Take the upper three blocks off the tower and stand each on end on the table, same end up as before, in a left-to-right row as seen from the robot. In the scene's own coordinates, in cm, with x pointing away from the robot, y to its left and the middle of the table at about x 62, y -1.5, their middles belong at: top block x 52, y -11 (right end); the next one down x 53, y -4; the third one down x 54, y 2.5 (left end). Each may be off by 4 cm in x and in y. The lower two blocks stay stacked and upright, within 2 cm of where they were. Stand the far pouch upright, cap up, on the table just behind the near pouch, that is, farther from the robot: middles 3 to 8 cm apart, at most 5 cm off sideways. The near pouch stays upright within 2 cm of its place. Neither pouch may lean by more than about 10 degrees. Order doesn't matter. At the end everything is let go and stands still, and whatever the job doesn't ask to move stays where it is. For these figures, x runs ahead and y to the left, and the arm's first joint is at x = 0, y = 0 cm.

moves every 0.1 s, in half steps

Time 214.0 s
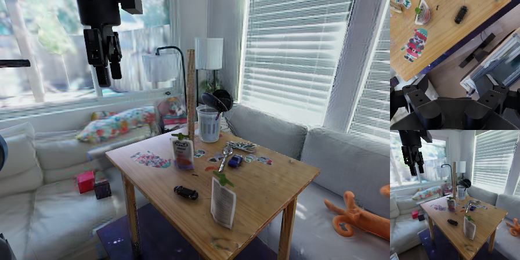C523 R453521366501600501508501400085

R510504506500502500500
R537520524500508500500
R572542552499518502500
R600570576499526502500
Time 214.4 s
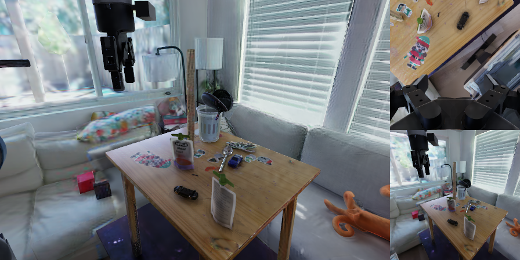C523 R459524370502600501503501400085

R615596597499530502500
R614618607500532503500
R603632607500532503500
R582632598499530502500
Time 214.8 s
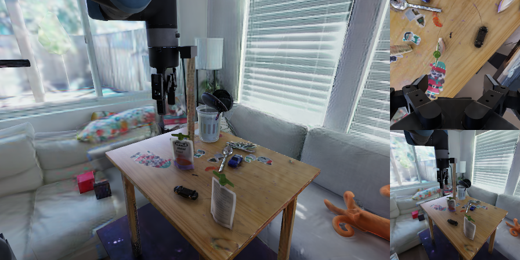C523 R481547390500600500481501402085

R557614578499524502500
R532578552499516502500
R513536522499508502500
R502510507
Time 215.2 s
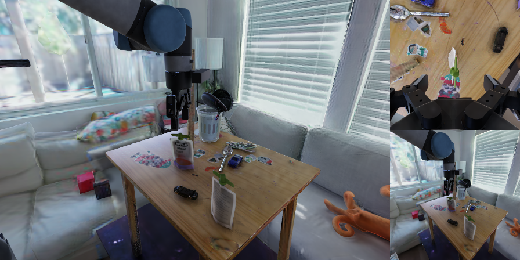C523 R487559399500600500472500404085

hold
hold
R497504500
R497504500
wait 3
R499512502500502500460
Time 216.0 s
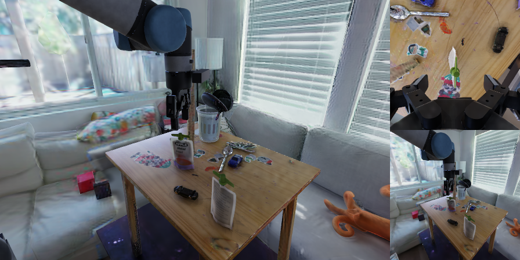C523 R487560399500600499472499404084

R497522503500504500460
R499530502500506500460
R499530502500506500472
R500530500500502500488
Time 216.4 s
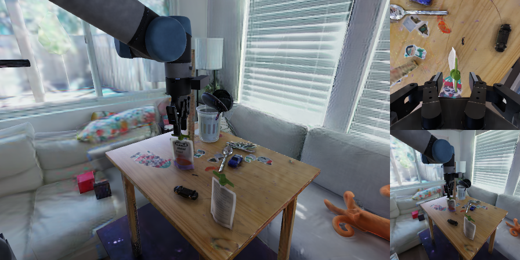C523 R487564399500600499469500405040

R500530500
R501530498
R501530498
R500530500
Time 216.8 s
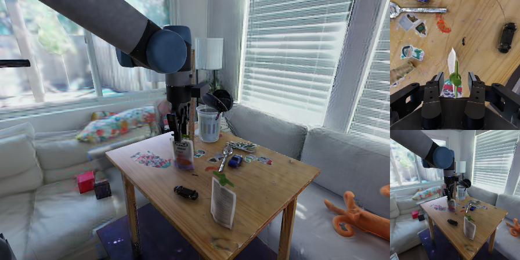C523 R487570400500600499469499405038

R500530500
R501520498
R501518498
R501518498
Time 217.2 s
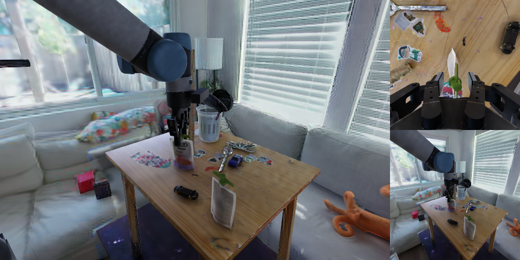C523 R487573400500600499469499405038

R501518498
R501512498
R501504498
hold
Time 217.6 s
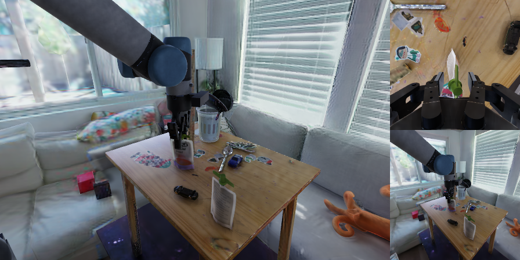C523 R487575400500600499469499405038

R501500498500500500462
R501498498500500500462
R501496498500500500464
R501496498500500500480
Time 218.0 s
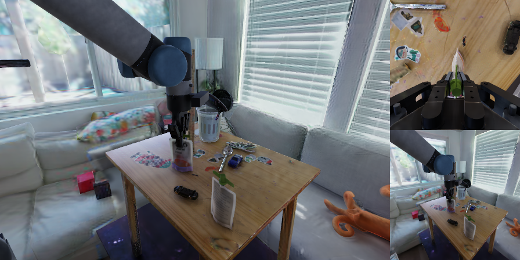C523 R487575400500600499469499405012

R501494498500500500488
R501492498501502498489
R503484500501502498489
R503478500
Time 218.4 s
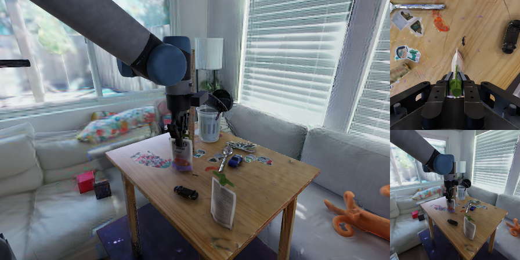C523 R487574399500600499469499405011

R510470501
R514468499
R523466498
R525470498
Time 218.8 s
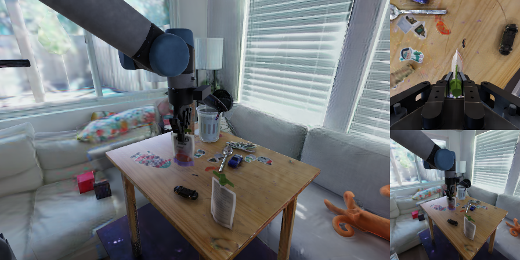C523 R489570399500600499468499405011

R520478499
R511488499
R503494500
R503494500
R503496500
R503496500
R503496500
hold
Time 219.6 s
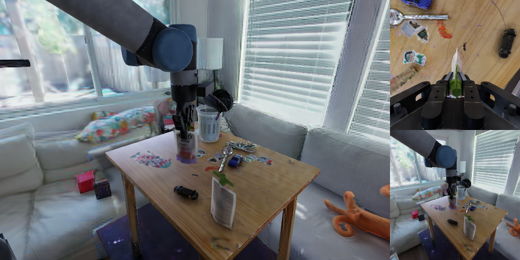C523 R491568399500600500468500405011

hold
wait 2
R520500483
R566504439502500501490
R624510375504500501490
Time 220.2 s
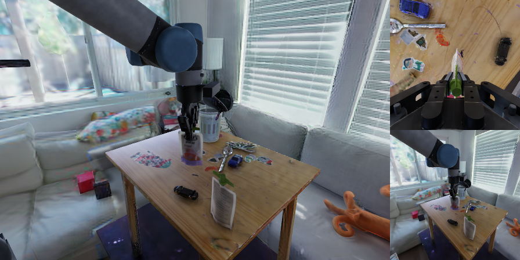C523 R498568393500600500468500405011

R659516320506500500490
R658520290507500498490
R627518301505500497490
R580514355
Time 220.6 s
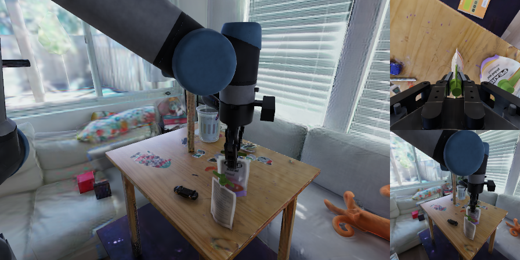C523 R524570358502600504468505405011

R535510432
R509506484
R502506501
R500506500
R499506502
R499506502
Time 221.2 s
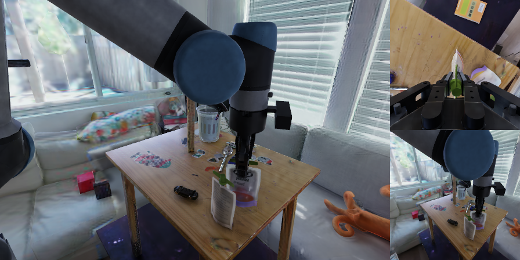C523 R526571353502600504468505405011

R499504502
hold
hold
R499510502
R499520502
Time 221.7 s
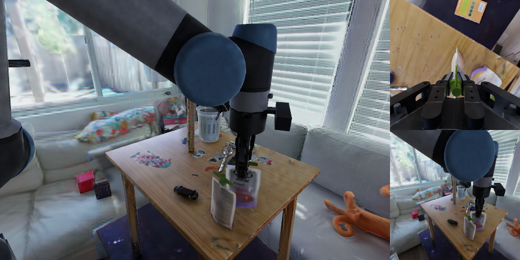C523 R526572353502600504468505405011

R500522500
R500516500
R499508502
R497506500
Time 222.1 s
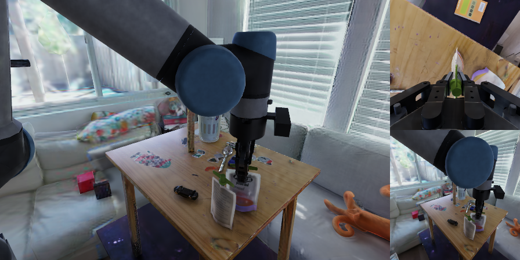C523 R527574353502600504468505405011

R497504500500498500523
R497504500500498500523
R497502500500500500523
R498500499502500501512
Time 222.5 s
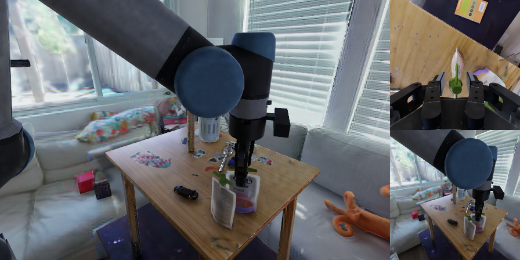C523 R526575353502600504469505405034

R500490500
R500478500
R500470500
R501468498
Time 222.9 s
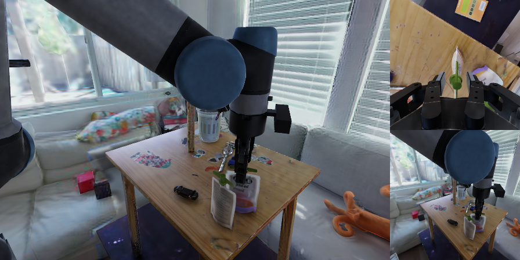C523 R526572353501600505469505405034

R503466500
R503464500
R501464498
R501464498
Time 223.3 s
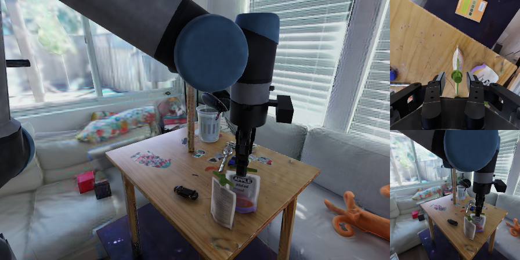C523 R526567353501600505469505405034

R501462498
R503460500
R503466500
R503478500
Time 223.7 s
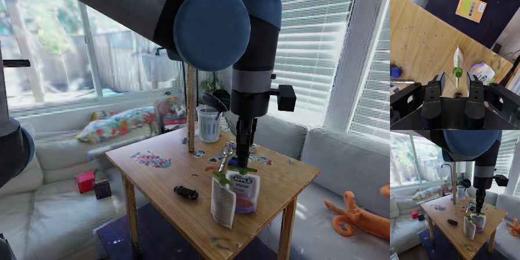C523 R526562353501600505469505405034

R501488498
R501492498
R501494498
R500496500
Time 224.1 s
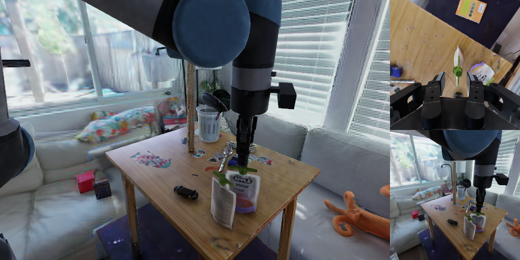C523 R526561353501600505469505405034

hold
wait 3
R503494508
R509474532498494499500
R516446567497486500500
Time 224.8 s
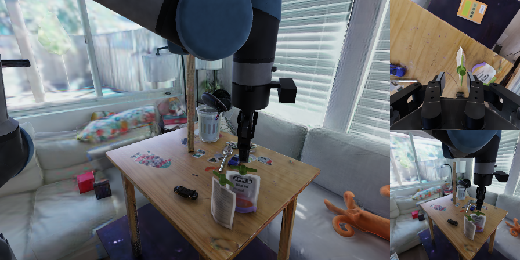C523 R527558356502600505471505404034

R516416604497478500500
R511392634497472503500
R497372659499468502500
R477358676496464502500
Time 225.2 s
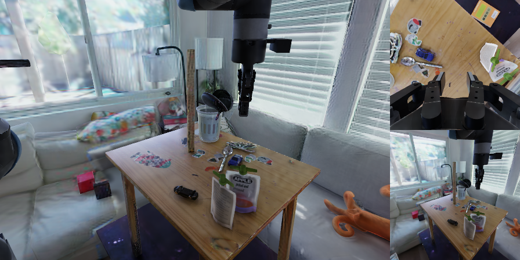C523 R528537380500600504488504401034

R449348684497462500500
R425346681494462500500
R406350670497464500500
R394362649496466502500
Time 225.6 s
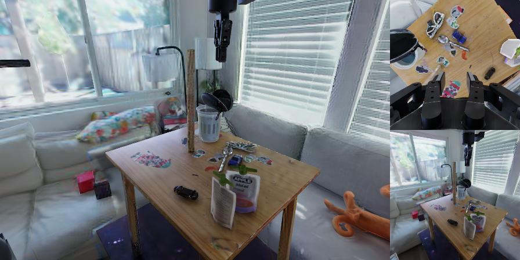C523 R515508412500600501511501401034

R389376626497468500500
R396400598497474500500
R414426571497480500500
R445458542499488502500
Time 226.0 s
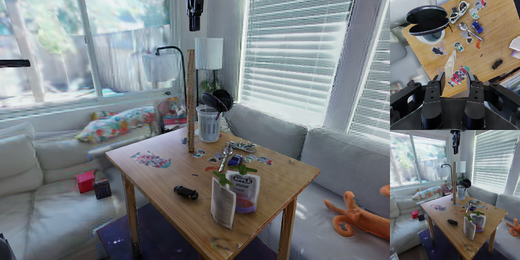C523 R497489428500600500526500403034

R475486520499494502500
R495502506
R500504503
R500504503
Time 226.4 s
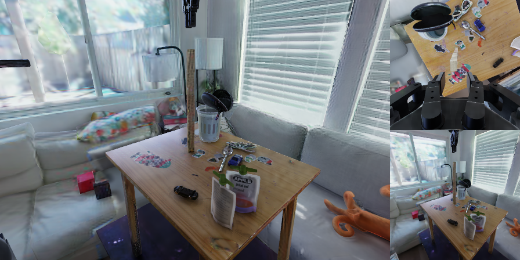C523 R495488429500600500528500404034

R500506503
R500506503
R500506503
R500504503
hold
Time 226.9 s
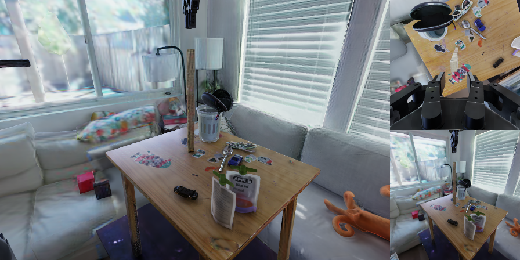C523 R495488430500600500528500404034

hold
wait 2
R500512503
R502524504500498500500
R502520504
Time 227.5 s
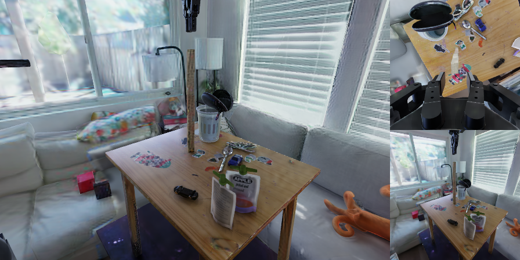C523 R496491430499600500528500404034

R500518503
R500520503
R500520503
R499518502
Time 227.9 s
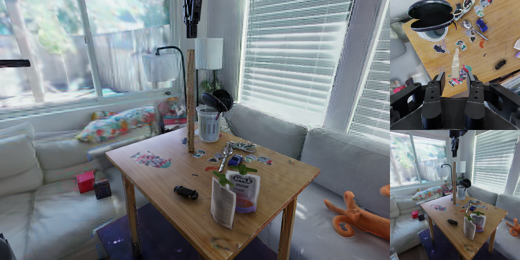C523 R496495431499600500529500404034

R497518500501498498500
R498516499
R498516499
R498518499
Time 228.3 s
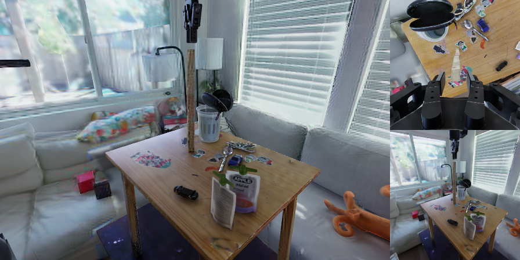C523 R496500431499600500530500405034

R498516499
R498514499500498500500
R498518499
R498516499
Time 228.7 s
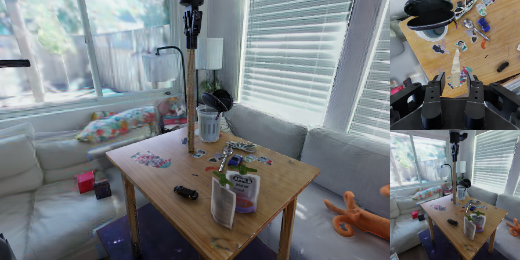C523 R496504431499600499531500405034

R498516499
R498516499
R498524499
R498522499
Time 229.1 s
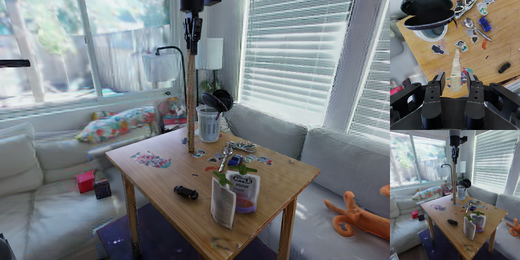C523 R496508431499600499531500405034

R498520499
R498518499
R498512499
R498504499
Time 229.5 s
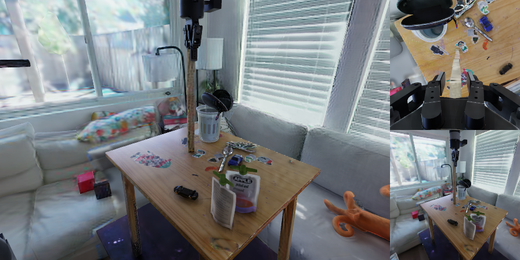C523 R496512431499600499531500405034

R498496499
R498492499
R497492497501500498466
R498492499501500498466
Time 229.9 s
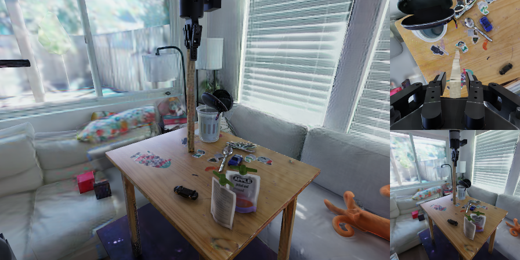C523 R496512431499600500531500405024

R498494499501500498468
R500494500500500500484
R500494500500500500486
R500494500500500500486
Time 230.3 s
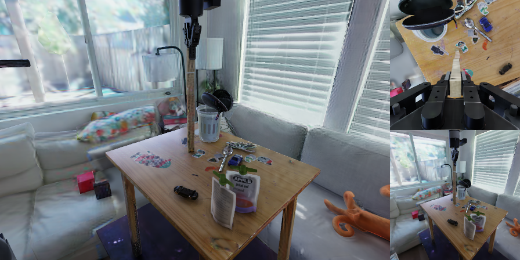C523 R496511431500600500531500405014

R500490500500500500486
R500482500
R501476498
R501476496
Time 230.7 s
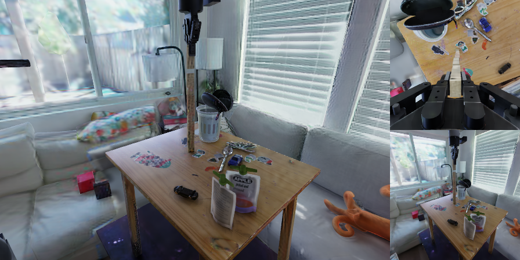C523 R496508431500600500531500405014

R504476490
R505476485
R507476482
R506474481
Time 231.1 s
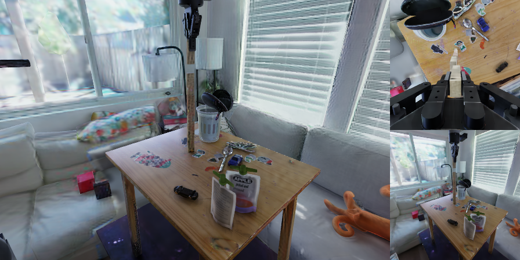C523 R496504429500600500531500405014

R506482487
R504490493
R503496497
R503498497
R503498497
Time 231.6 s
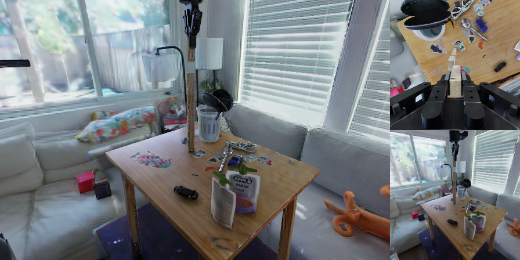C523 R496502428500600500531500405014

R503498497
hold
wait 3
R505508497
R520534489
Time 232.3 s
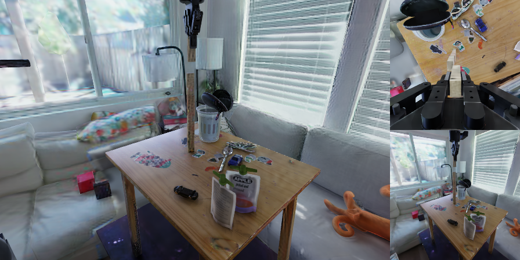C523 R497503427500600500531500405014

R539570476
R554608459
R561638442
R560662425
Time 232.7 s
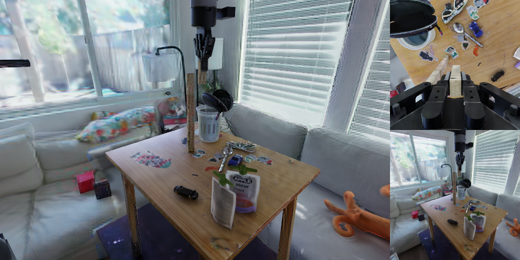C523 R505519421500600500531500405014

R553678408
R538684395
R520682385
R500672384
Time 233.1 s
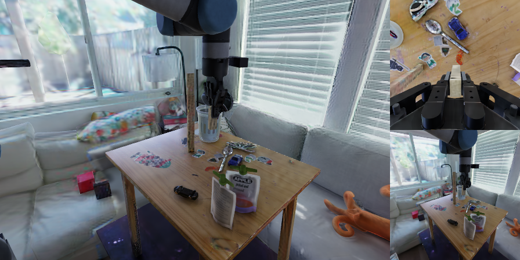C523 R513555400500600500531500405014

R485658386
R473636397
R467610413
R468580433
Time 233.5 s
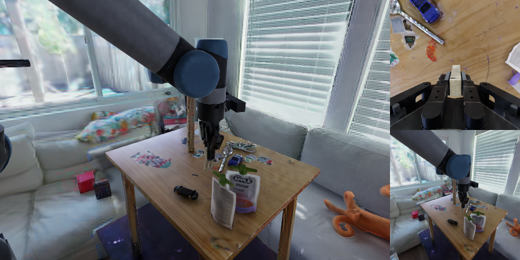C523 R509579383500600500531500405014

R477548459
R489522482
R495506496
hold
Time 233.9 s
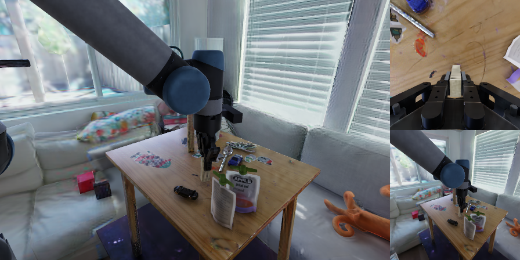C523 R507583379500600500531500405014

hold
R498504499
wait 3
R500510500
R500518500
R500518500
R498514499
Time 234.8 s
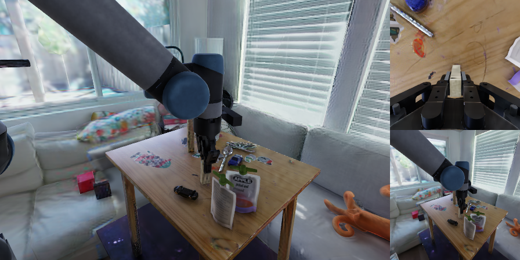C523 R507585379500600500531500405014

R498508499
R498508499
R500506500500500500520
R500506500500500500520
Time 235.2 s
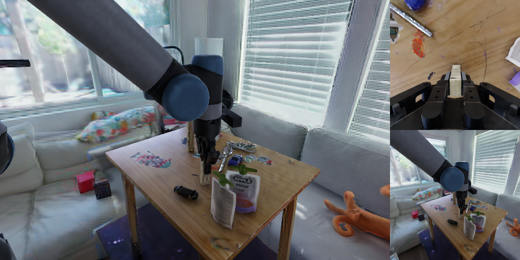C523 R507586379500600500531500405019

R500504500500500500520
R499502502499500502509
R499490502
R500476500
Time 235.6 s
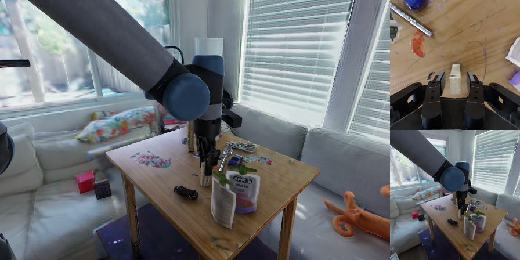C523 R506586379499600500531500405034

R500476500
R502474501
R502470501
R503470503
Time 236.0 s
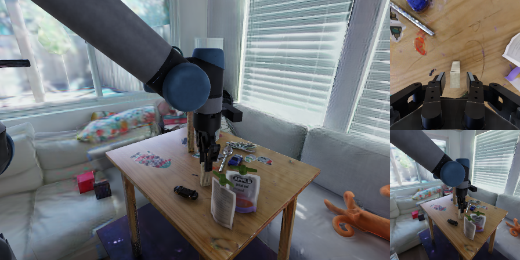C523 R506582379499600499531500405034

R502468501
R503468503
R502470501
R503482503
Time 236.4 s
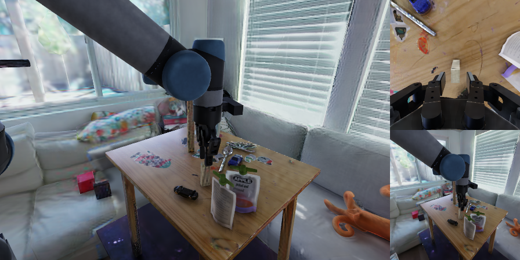C523 R506577379499600499531500405034

R502490501
R502492501
R502494501
R502494501
R502494501
R500496503
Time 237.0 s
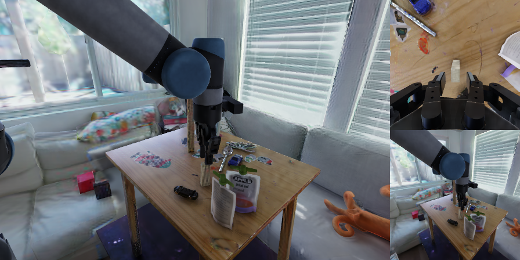C523 R506576379499600499531500405034

hold
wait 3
R503490508
R515468529
R526436559
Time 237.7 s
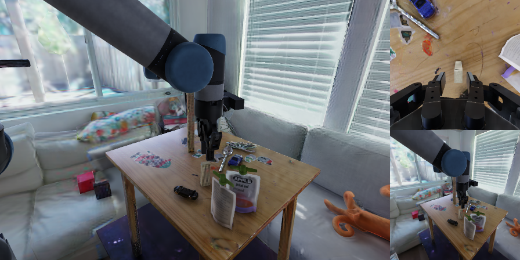C523 R508572382500600500531500405034

R531402590
R527374613
R513350628
R497336635
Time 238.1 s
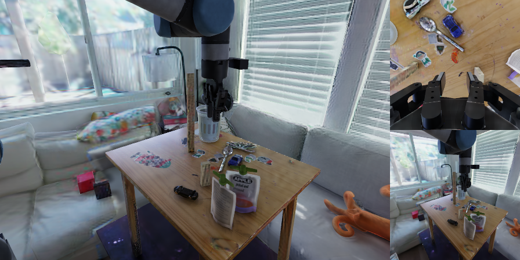C523 R512548402500600500531500405034

R475328632
R459332621
R447344605
R442366585
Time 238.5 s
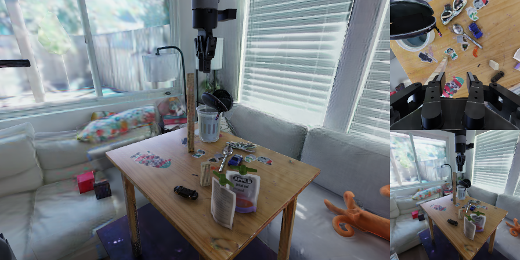C523 R505517423500600500531500405034

R448400560
R463440537
R483480517
R496502507
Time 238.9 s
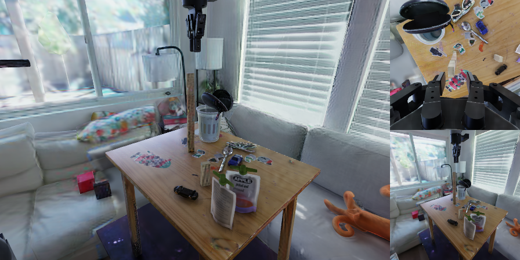C523 R499505429500600500531500405034

R502510501
R502508501
R502508501
R502506501
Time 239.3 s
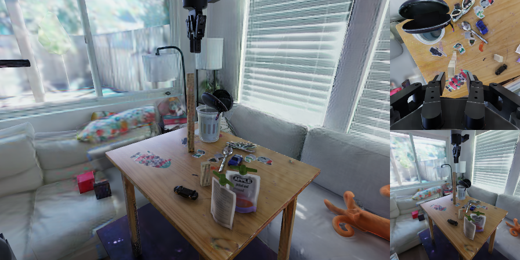C523 R499506429500600500531500405034

hold
hold
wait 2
R493510502
R488518505
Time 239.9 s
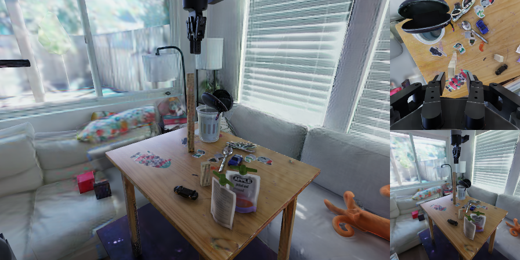C523 R499508429499600499531500405034

R483526507
R485524505
R486524504
R489524504
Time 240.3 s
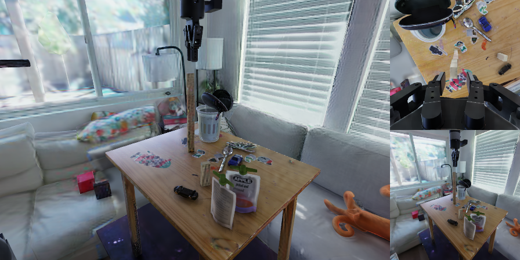C523 R496513430499600499531499405034

R490524502
R492524501
R493524502
R496524502
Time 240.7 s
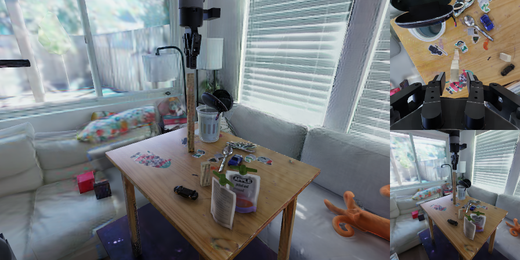C523 R496519431499600499531499405034

R496524502
R496526499
R497524500
R497524500
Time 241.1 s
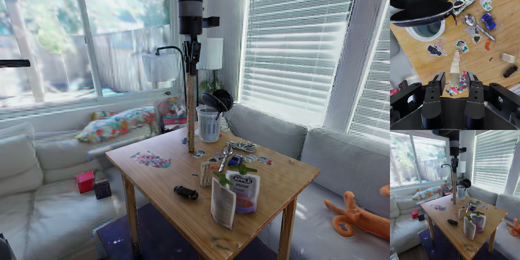C523 R495524431499600499531499405034

R497522500
R497526500
R497524500
R499522502
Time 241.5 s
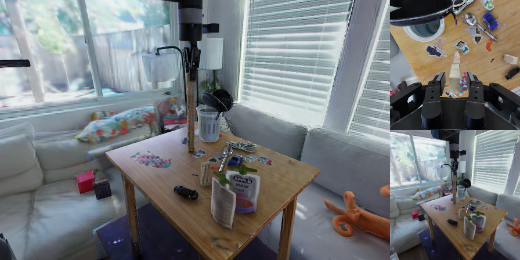C523 R495529431499600499531500405034

R499516502
R499508502
hold
hold
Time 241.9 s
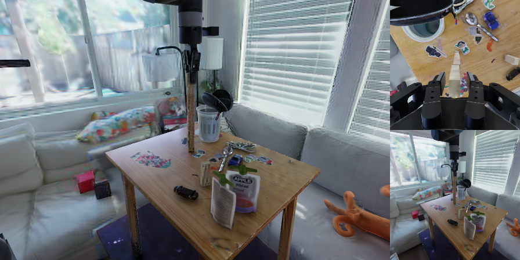C523 R495530431499600499531500405034

R500498500501498498466
R500496500501498498466
R498496499500498500469
R498494499500500500485
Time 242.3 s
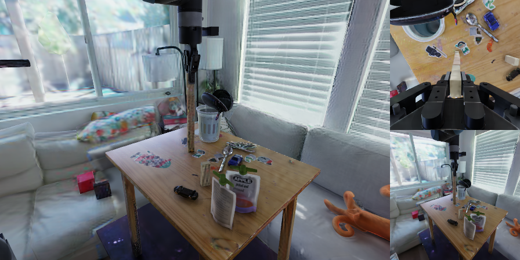C523 R495530431500600500531500405014

R500492500500500500486
R500492500501500498486
R500484500500500500486
R500480500
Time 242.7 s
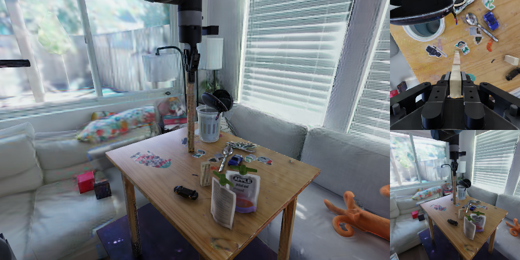C523 R495529431500600500531500405014

R501470496
R499470492
R500468484
R501470480
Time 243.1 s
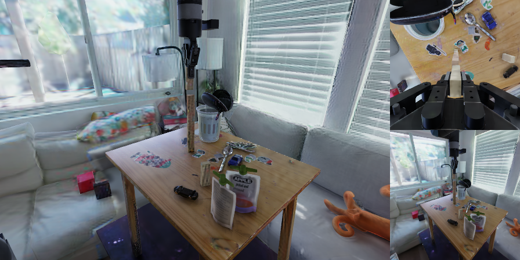C523 R495525429499600499531500405014

R503470476
R503470476
R502478483
R502486491
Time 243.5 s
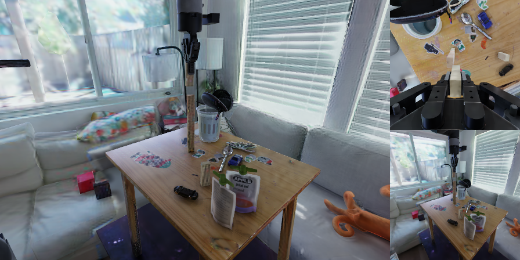C523 R495522426499600499531500405014

R503492497
R503492497
R503492497
R503492497
R503494497
R501496498
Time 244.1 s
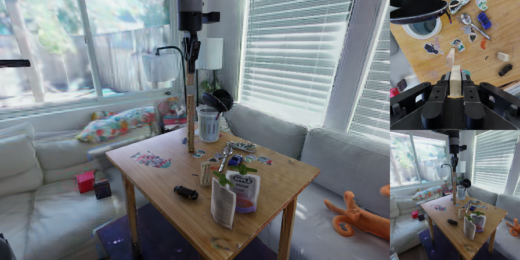C523 R495521426499600500531500405014

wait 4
R505516494
R517556480
R531614458
R536664434
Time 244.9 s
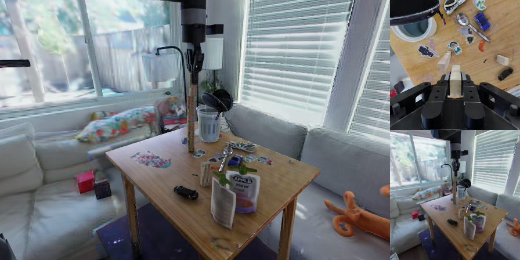C523 R498530423500600500531500405014

R529696411
R511708396
R491702389
R474676393
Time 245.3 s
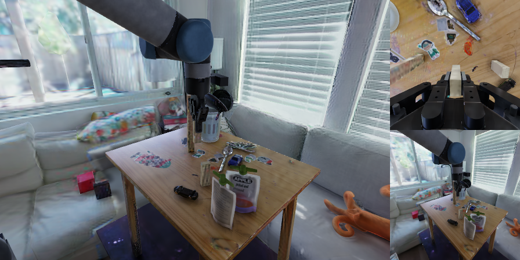C523 R500568403500600500531500405014

R467638410
R472586441
R485544471
R495516490
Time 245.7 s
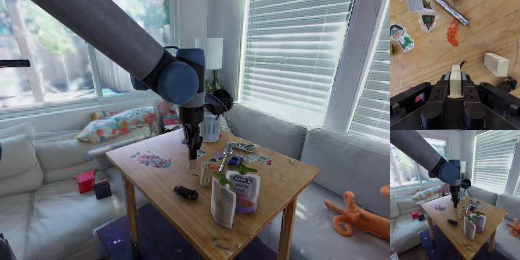C523 R496582393500600500531500405014

R497508497
R497508497
R498506499
R498504499
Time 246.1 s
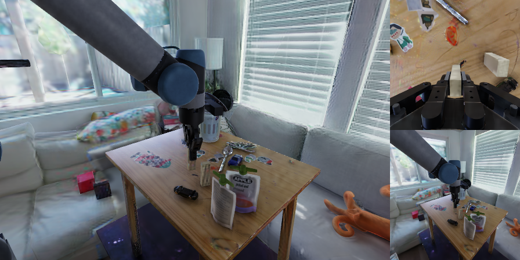C523 R496583393500600500531500405014

hold
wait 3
R500510500
R500518500
R500518500
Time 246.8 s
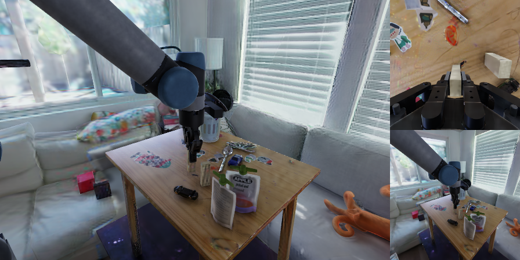C523 R496585393500600500531500405014

R500512500
R500506500
R500504500
R500502500500500500520
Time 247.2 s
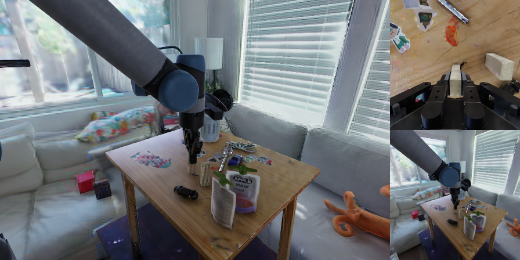C523 R496586393500600500531500405014

R500502500500500500520
R500500500500500500520
R500500500500500500509
R500488500
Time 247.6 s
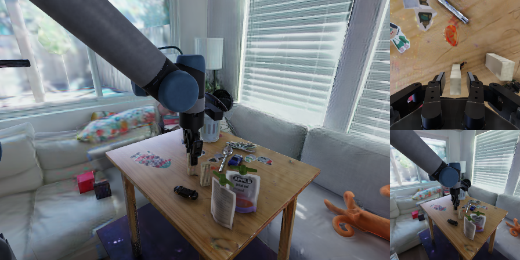C523 R496586393500600500531500405034

R500476500
R500474500
R500472500
R502468501
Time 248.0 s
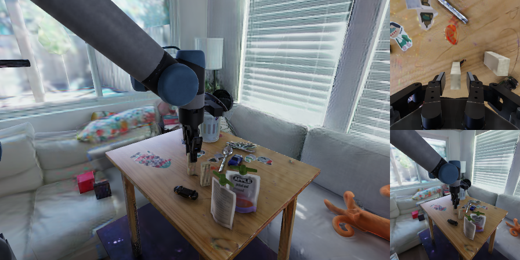C523 R496583393499600499531500405034

R502470501
R503470503
R502468501
R503470503
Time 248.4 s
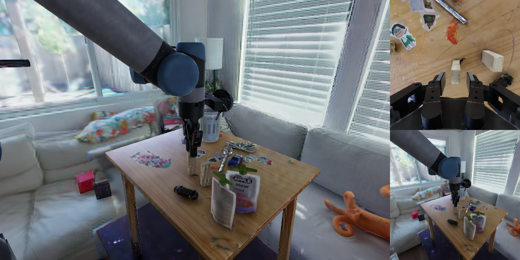C523 R496578393499600499531500405034

R502480501
R502490501
R502492501
R502494501
R502494501
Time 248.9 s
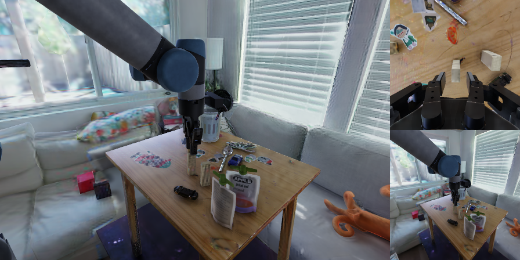C523 R496577393499600500531500405034

R502496501
hold
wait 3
R502488510
R511456533
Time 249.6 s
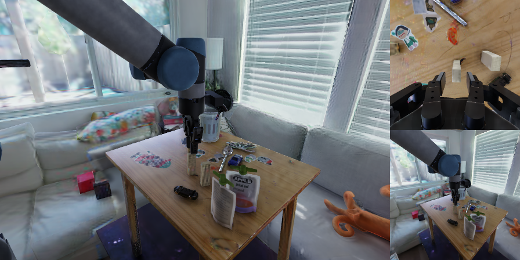C523 R496576393500600500531500405034

R519414567
R520372596
R509346611
R494334611
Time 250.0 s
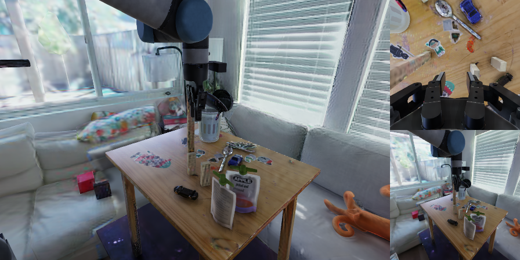C523 R499555408500600500531500405034

R482344598
R474370576
R477416548
R486466522
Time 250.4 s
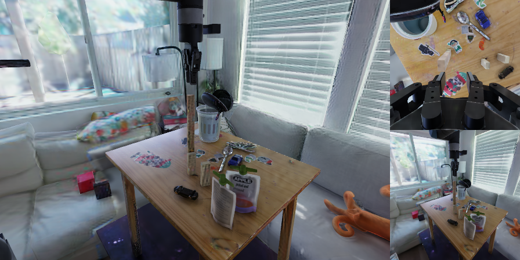C523 R495529423500600500531500405034

R496498507
R500508503
R500506503
R499508502
R499508502
R500506500
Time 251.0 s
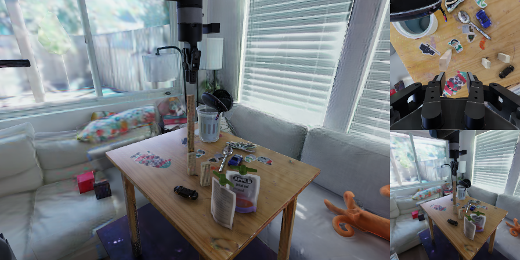C523 R495529423500600500531500405034

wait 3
R501506511
R500512521
R501520527
R500522524
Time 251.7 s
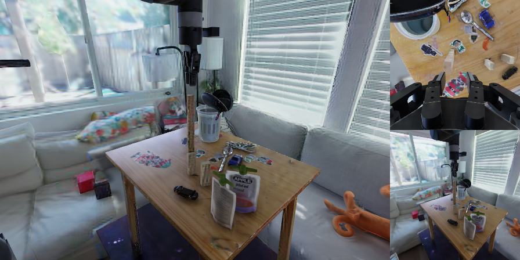C523 R495532426500600499531500405034

R502524523
R501526520
R501528514
R499530510
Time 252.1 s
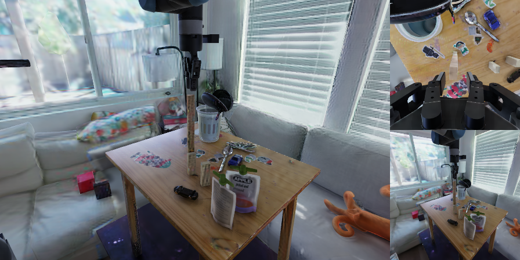C523 R495537430500600500531500405034

R499532507
R499534504500502500500
R500522503
R500522500
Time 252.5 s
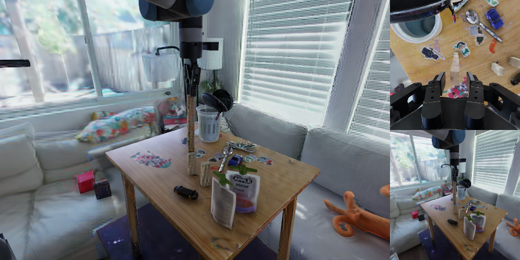C523 R495541430500600500531500405034

R500522500
R498530499
R500530500
R500528500
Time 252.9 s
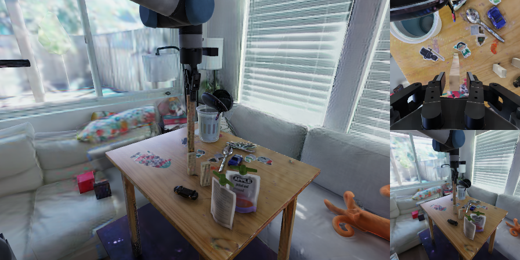C523 R495546430500600500531500405034

R500526500
R498518499
R498514499
R500506500
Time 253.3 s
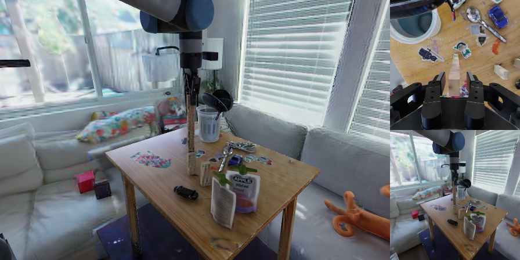C523 R495549430500600500531500405034

R500502500
R500498500500500500466
R500498500500500500466
R500496500500500500469
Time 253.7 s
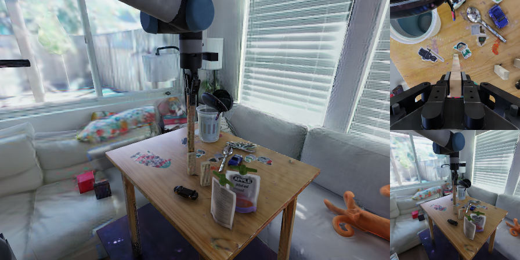C523 R495549430500600500531500405015

R500494500500500500485
R500494500500500500486
R500492500500500500486
R500486500501500498486
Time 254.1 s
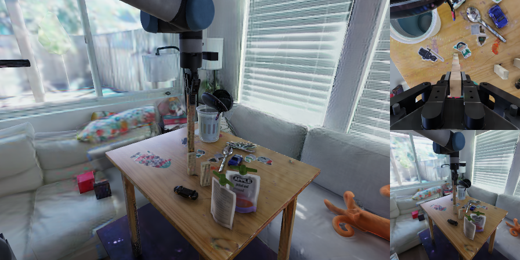C523 R495549430499600499531500405014

R500480500
R498472499
R497468495
R496464489
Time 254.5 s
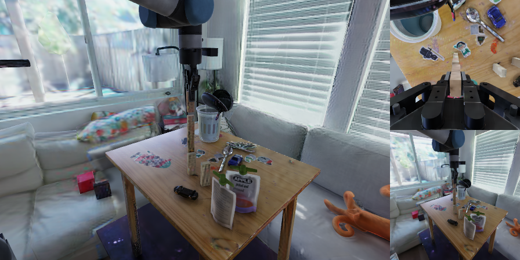C523 R495545430500600500531500405014

R496466486
R496466483
R496468483
R496470480
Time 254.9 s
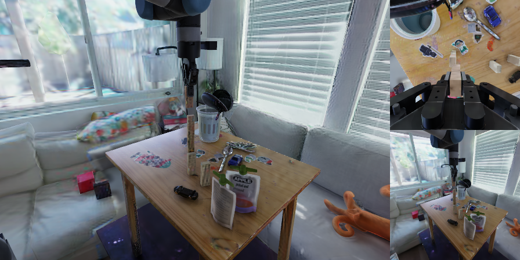C523 R494540427500600500531500405014

R494472479
R494472476
R494472476
R497480485
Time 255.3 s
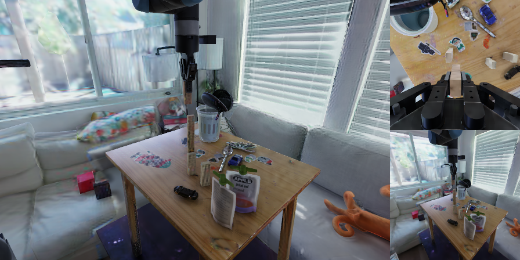C523 R493536424500600500531500405014

R499490492
R501496496
R501496496
R501496496
R501496496
R501496498
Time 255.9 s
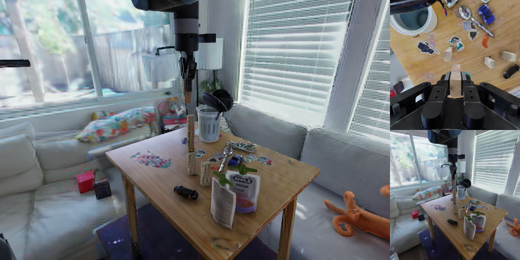C523 R493536423500600500531500405014

hold
hold
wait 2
R501514496
R503552487
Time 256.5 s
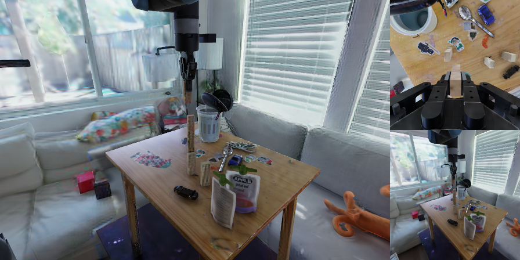C523 R493537423500600500531500405014

R503604476
R499648462
R489672448
R477674438
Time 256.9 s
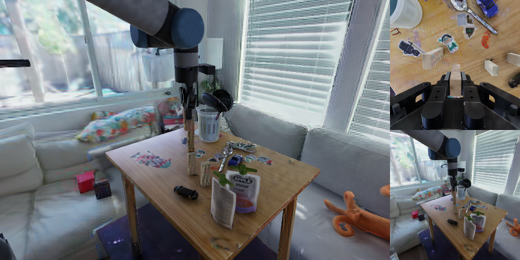C523 R492562416501600500531500405014

R467658437
R465628443
R473584461
R487540481
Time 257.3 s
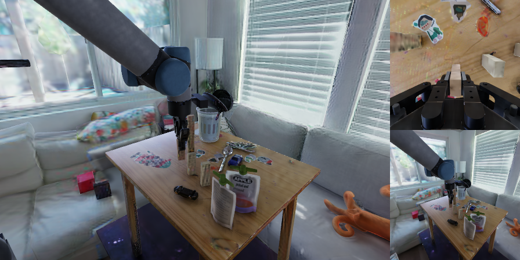C523 R487581407501600500531500405014

R495514496
R498506499
R498506499
R498506499
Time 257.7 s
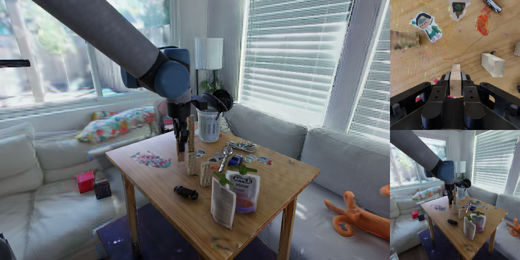C523 R486583406500600500531500405014

R499504502
hold
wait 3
R500508500
R500516500
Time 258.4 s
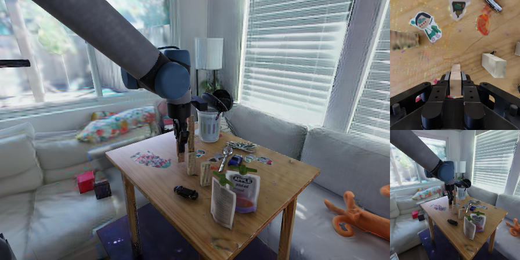C523 R486584406500600500531500405014

R500518500
R500514500
R500506500
R498504499
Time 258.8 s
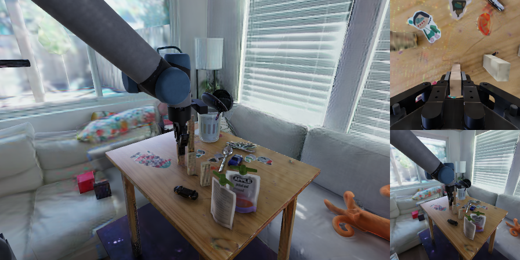C523 R487586406500600500531500405014

R498502499499500502520
R498502499499500502520
R500500500500500500520
R500500500500500500509
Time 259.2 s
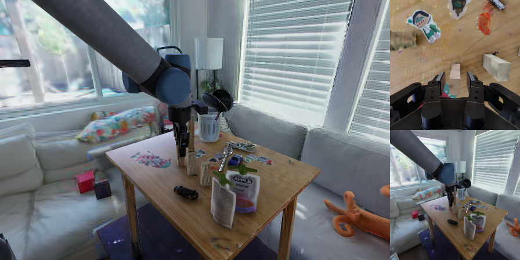C523 R486586406500600500531500405034

R500488500
R500474500
R500474500
R502472501
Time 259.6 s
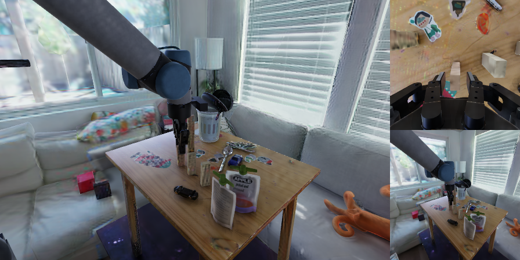C523 R486583406499600500531500405034

R502470501
R502472501
R502472501
R502468501
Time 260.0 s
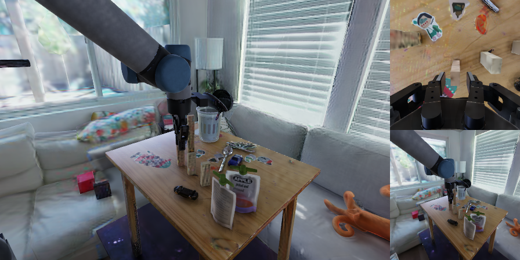C523 R486579406499600499531500405034

R502472501
R502472501
R502470501
R502472501
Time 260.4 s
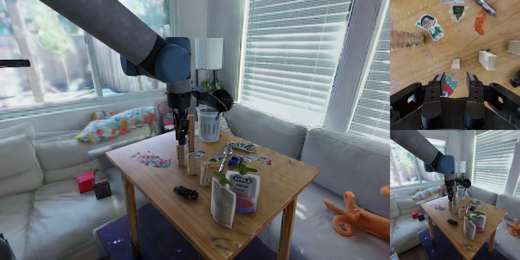C523 R486575406499600499531500405034

R500472500501500498540
R500470500501500498540
R502472501501500498540
R502472501500500500536
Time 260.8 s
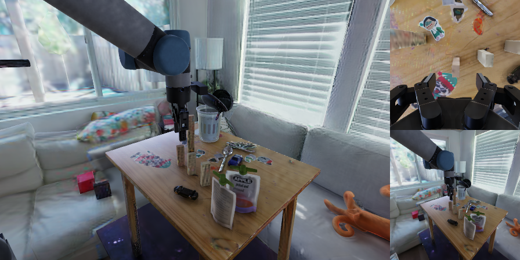C523 R486571406500600500531500405069

R502470501500500500523
R502472501500500500510
R502484501
R502494501
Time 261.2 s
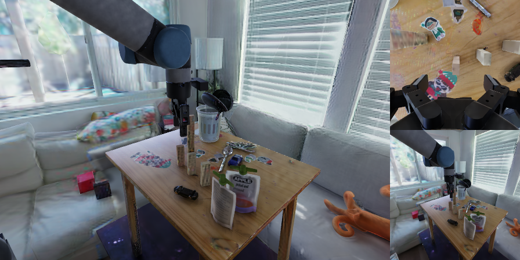C523 R486568406499600499531500405085

R502494501
R502496501
hold
hold
hold
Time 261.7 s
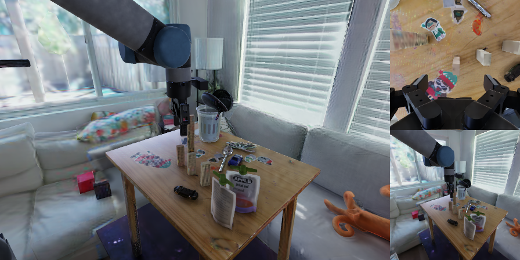C523 R486567406499600500531500405085

hold
hold
hold
hold
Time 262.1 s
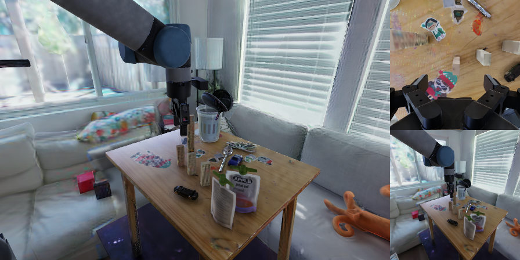C523 R486567406499600500531500405085

hold
hold
hold
hold
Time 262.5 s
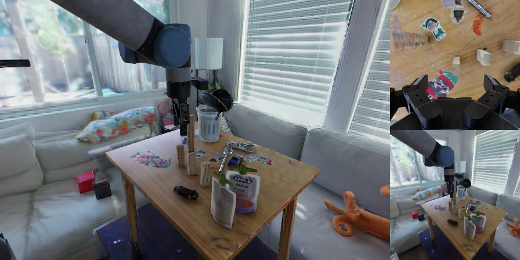C523 R486567406499600500531500405085

hold
hold
hold
hold
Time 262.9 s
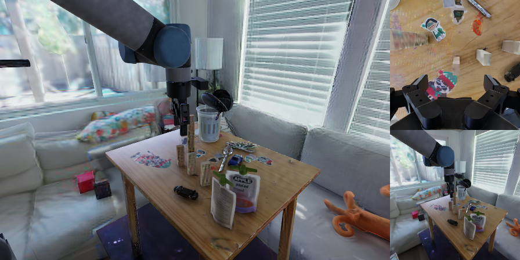C523 R486567406499600500531500405085

done
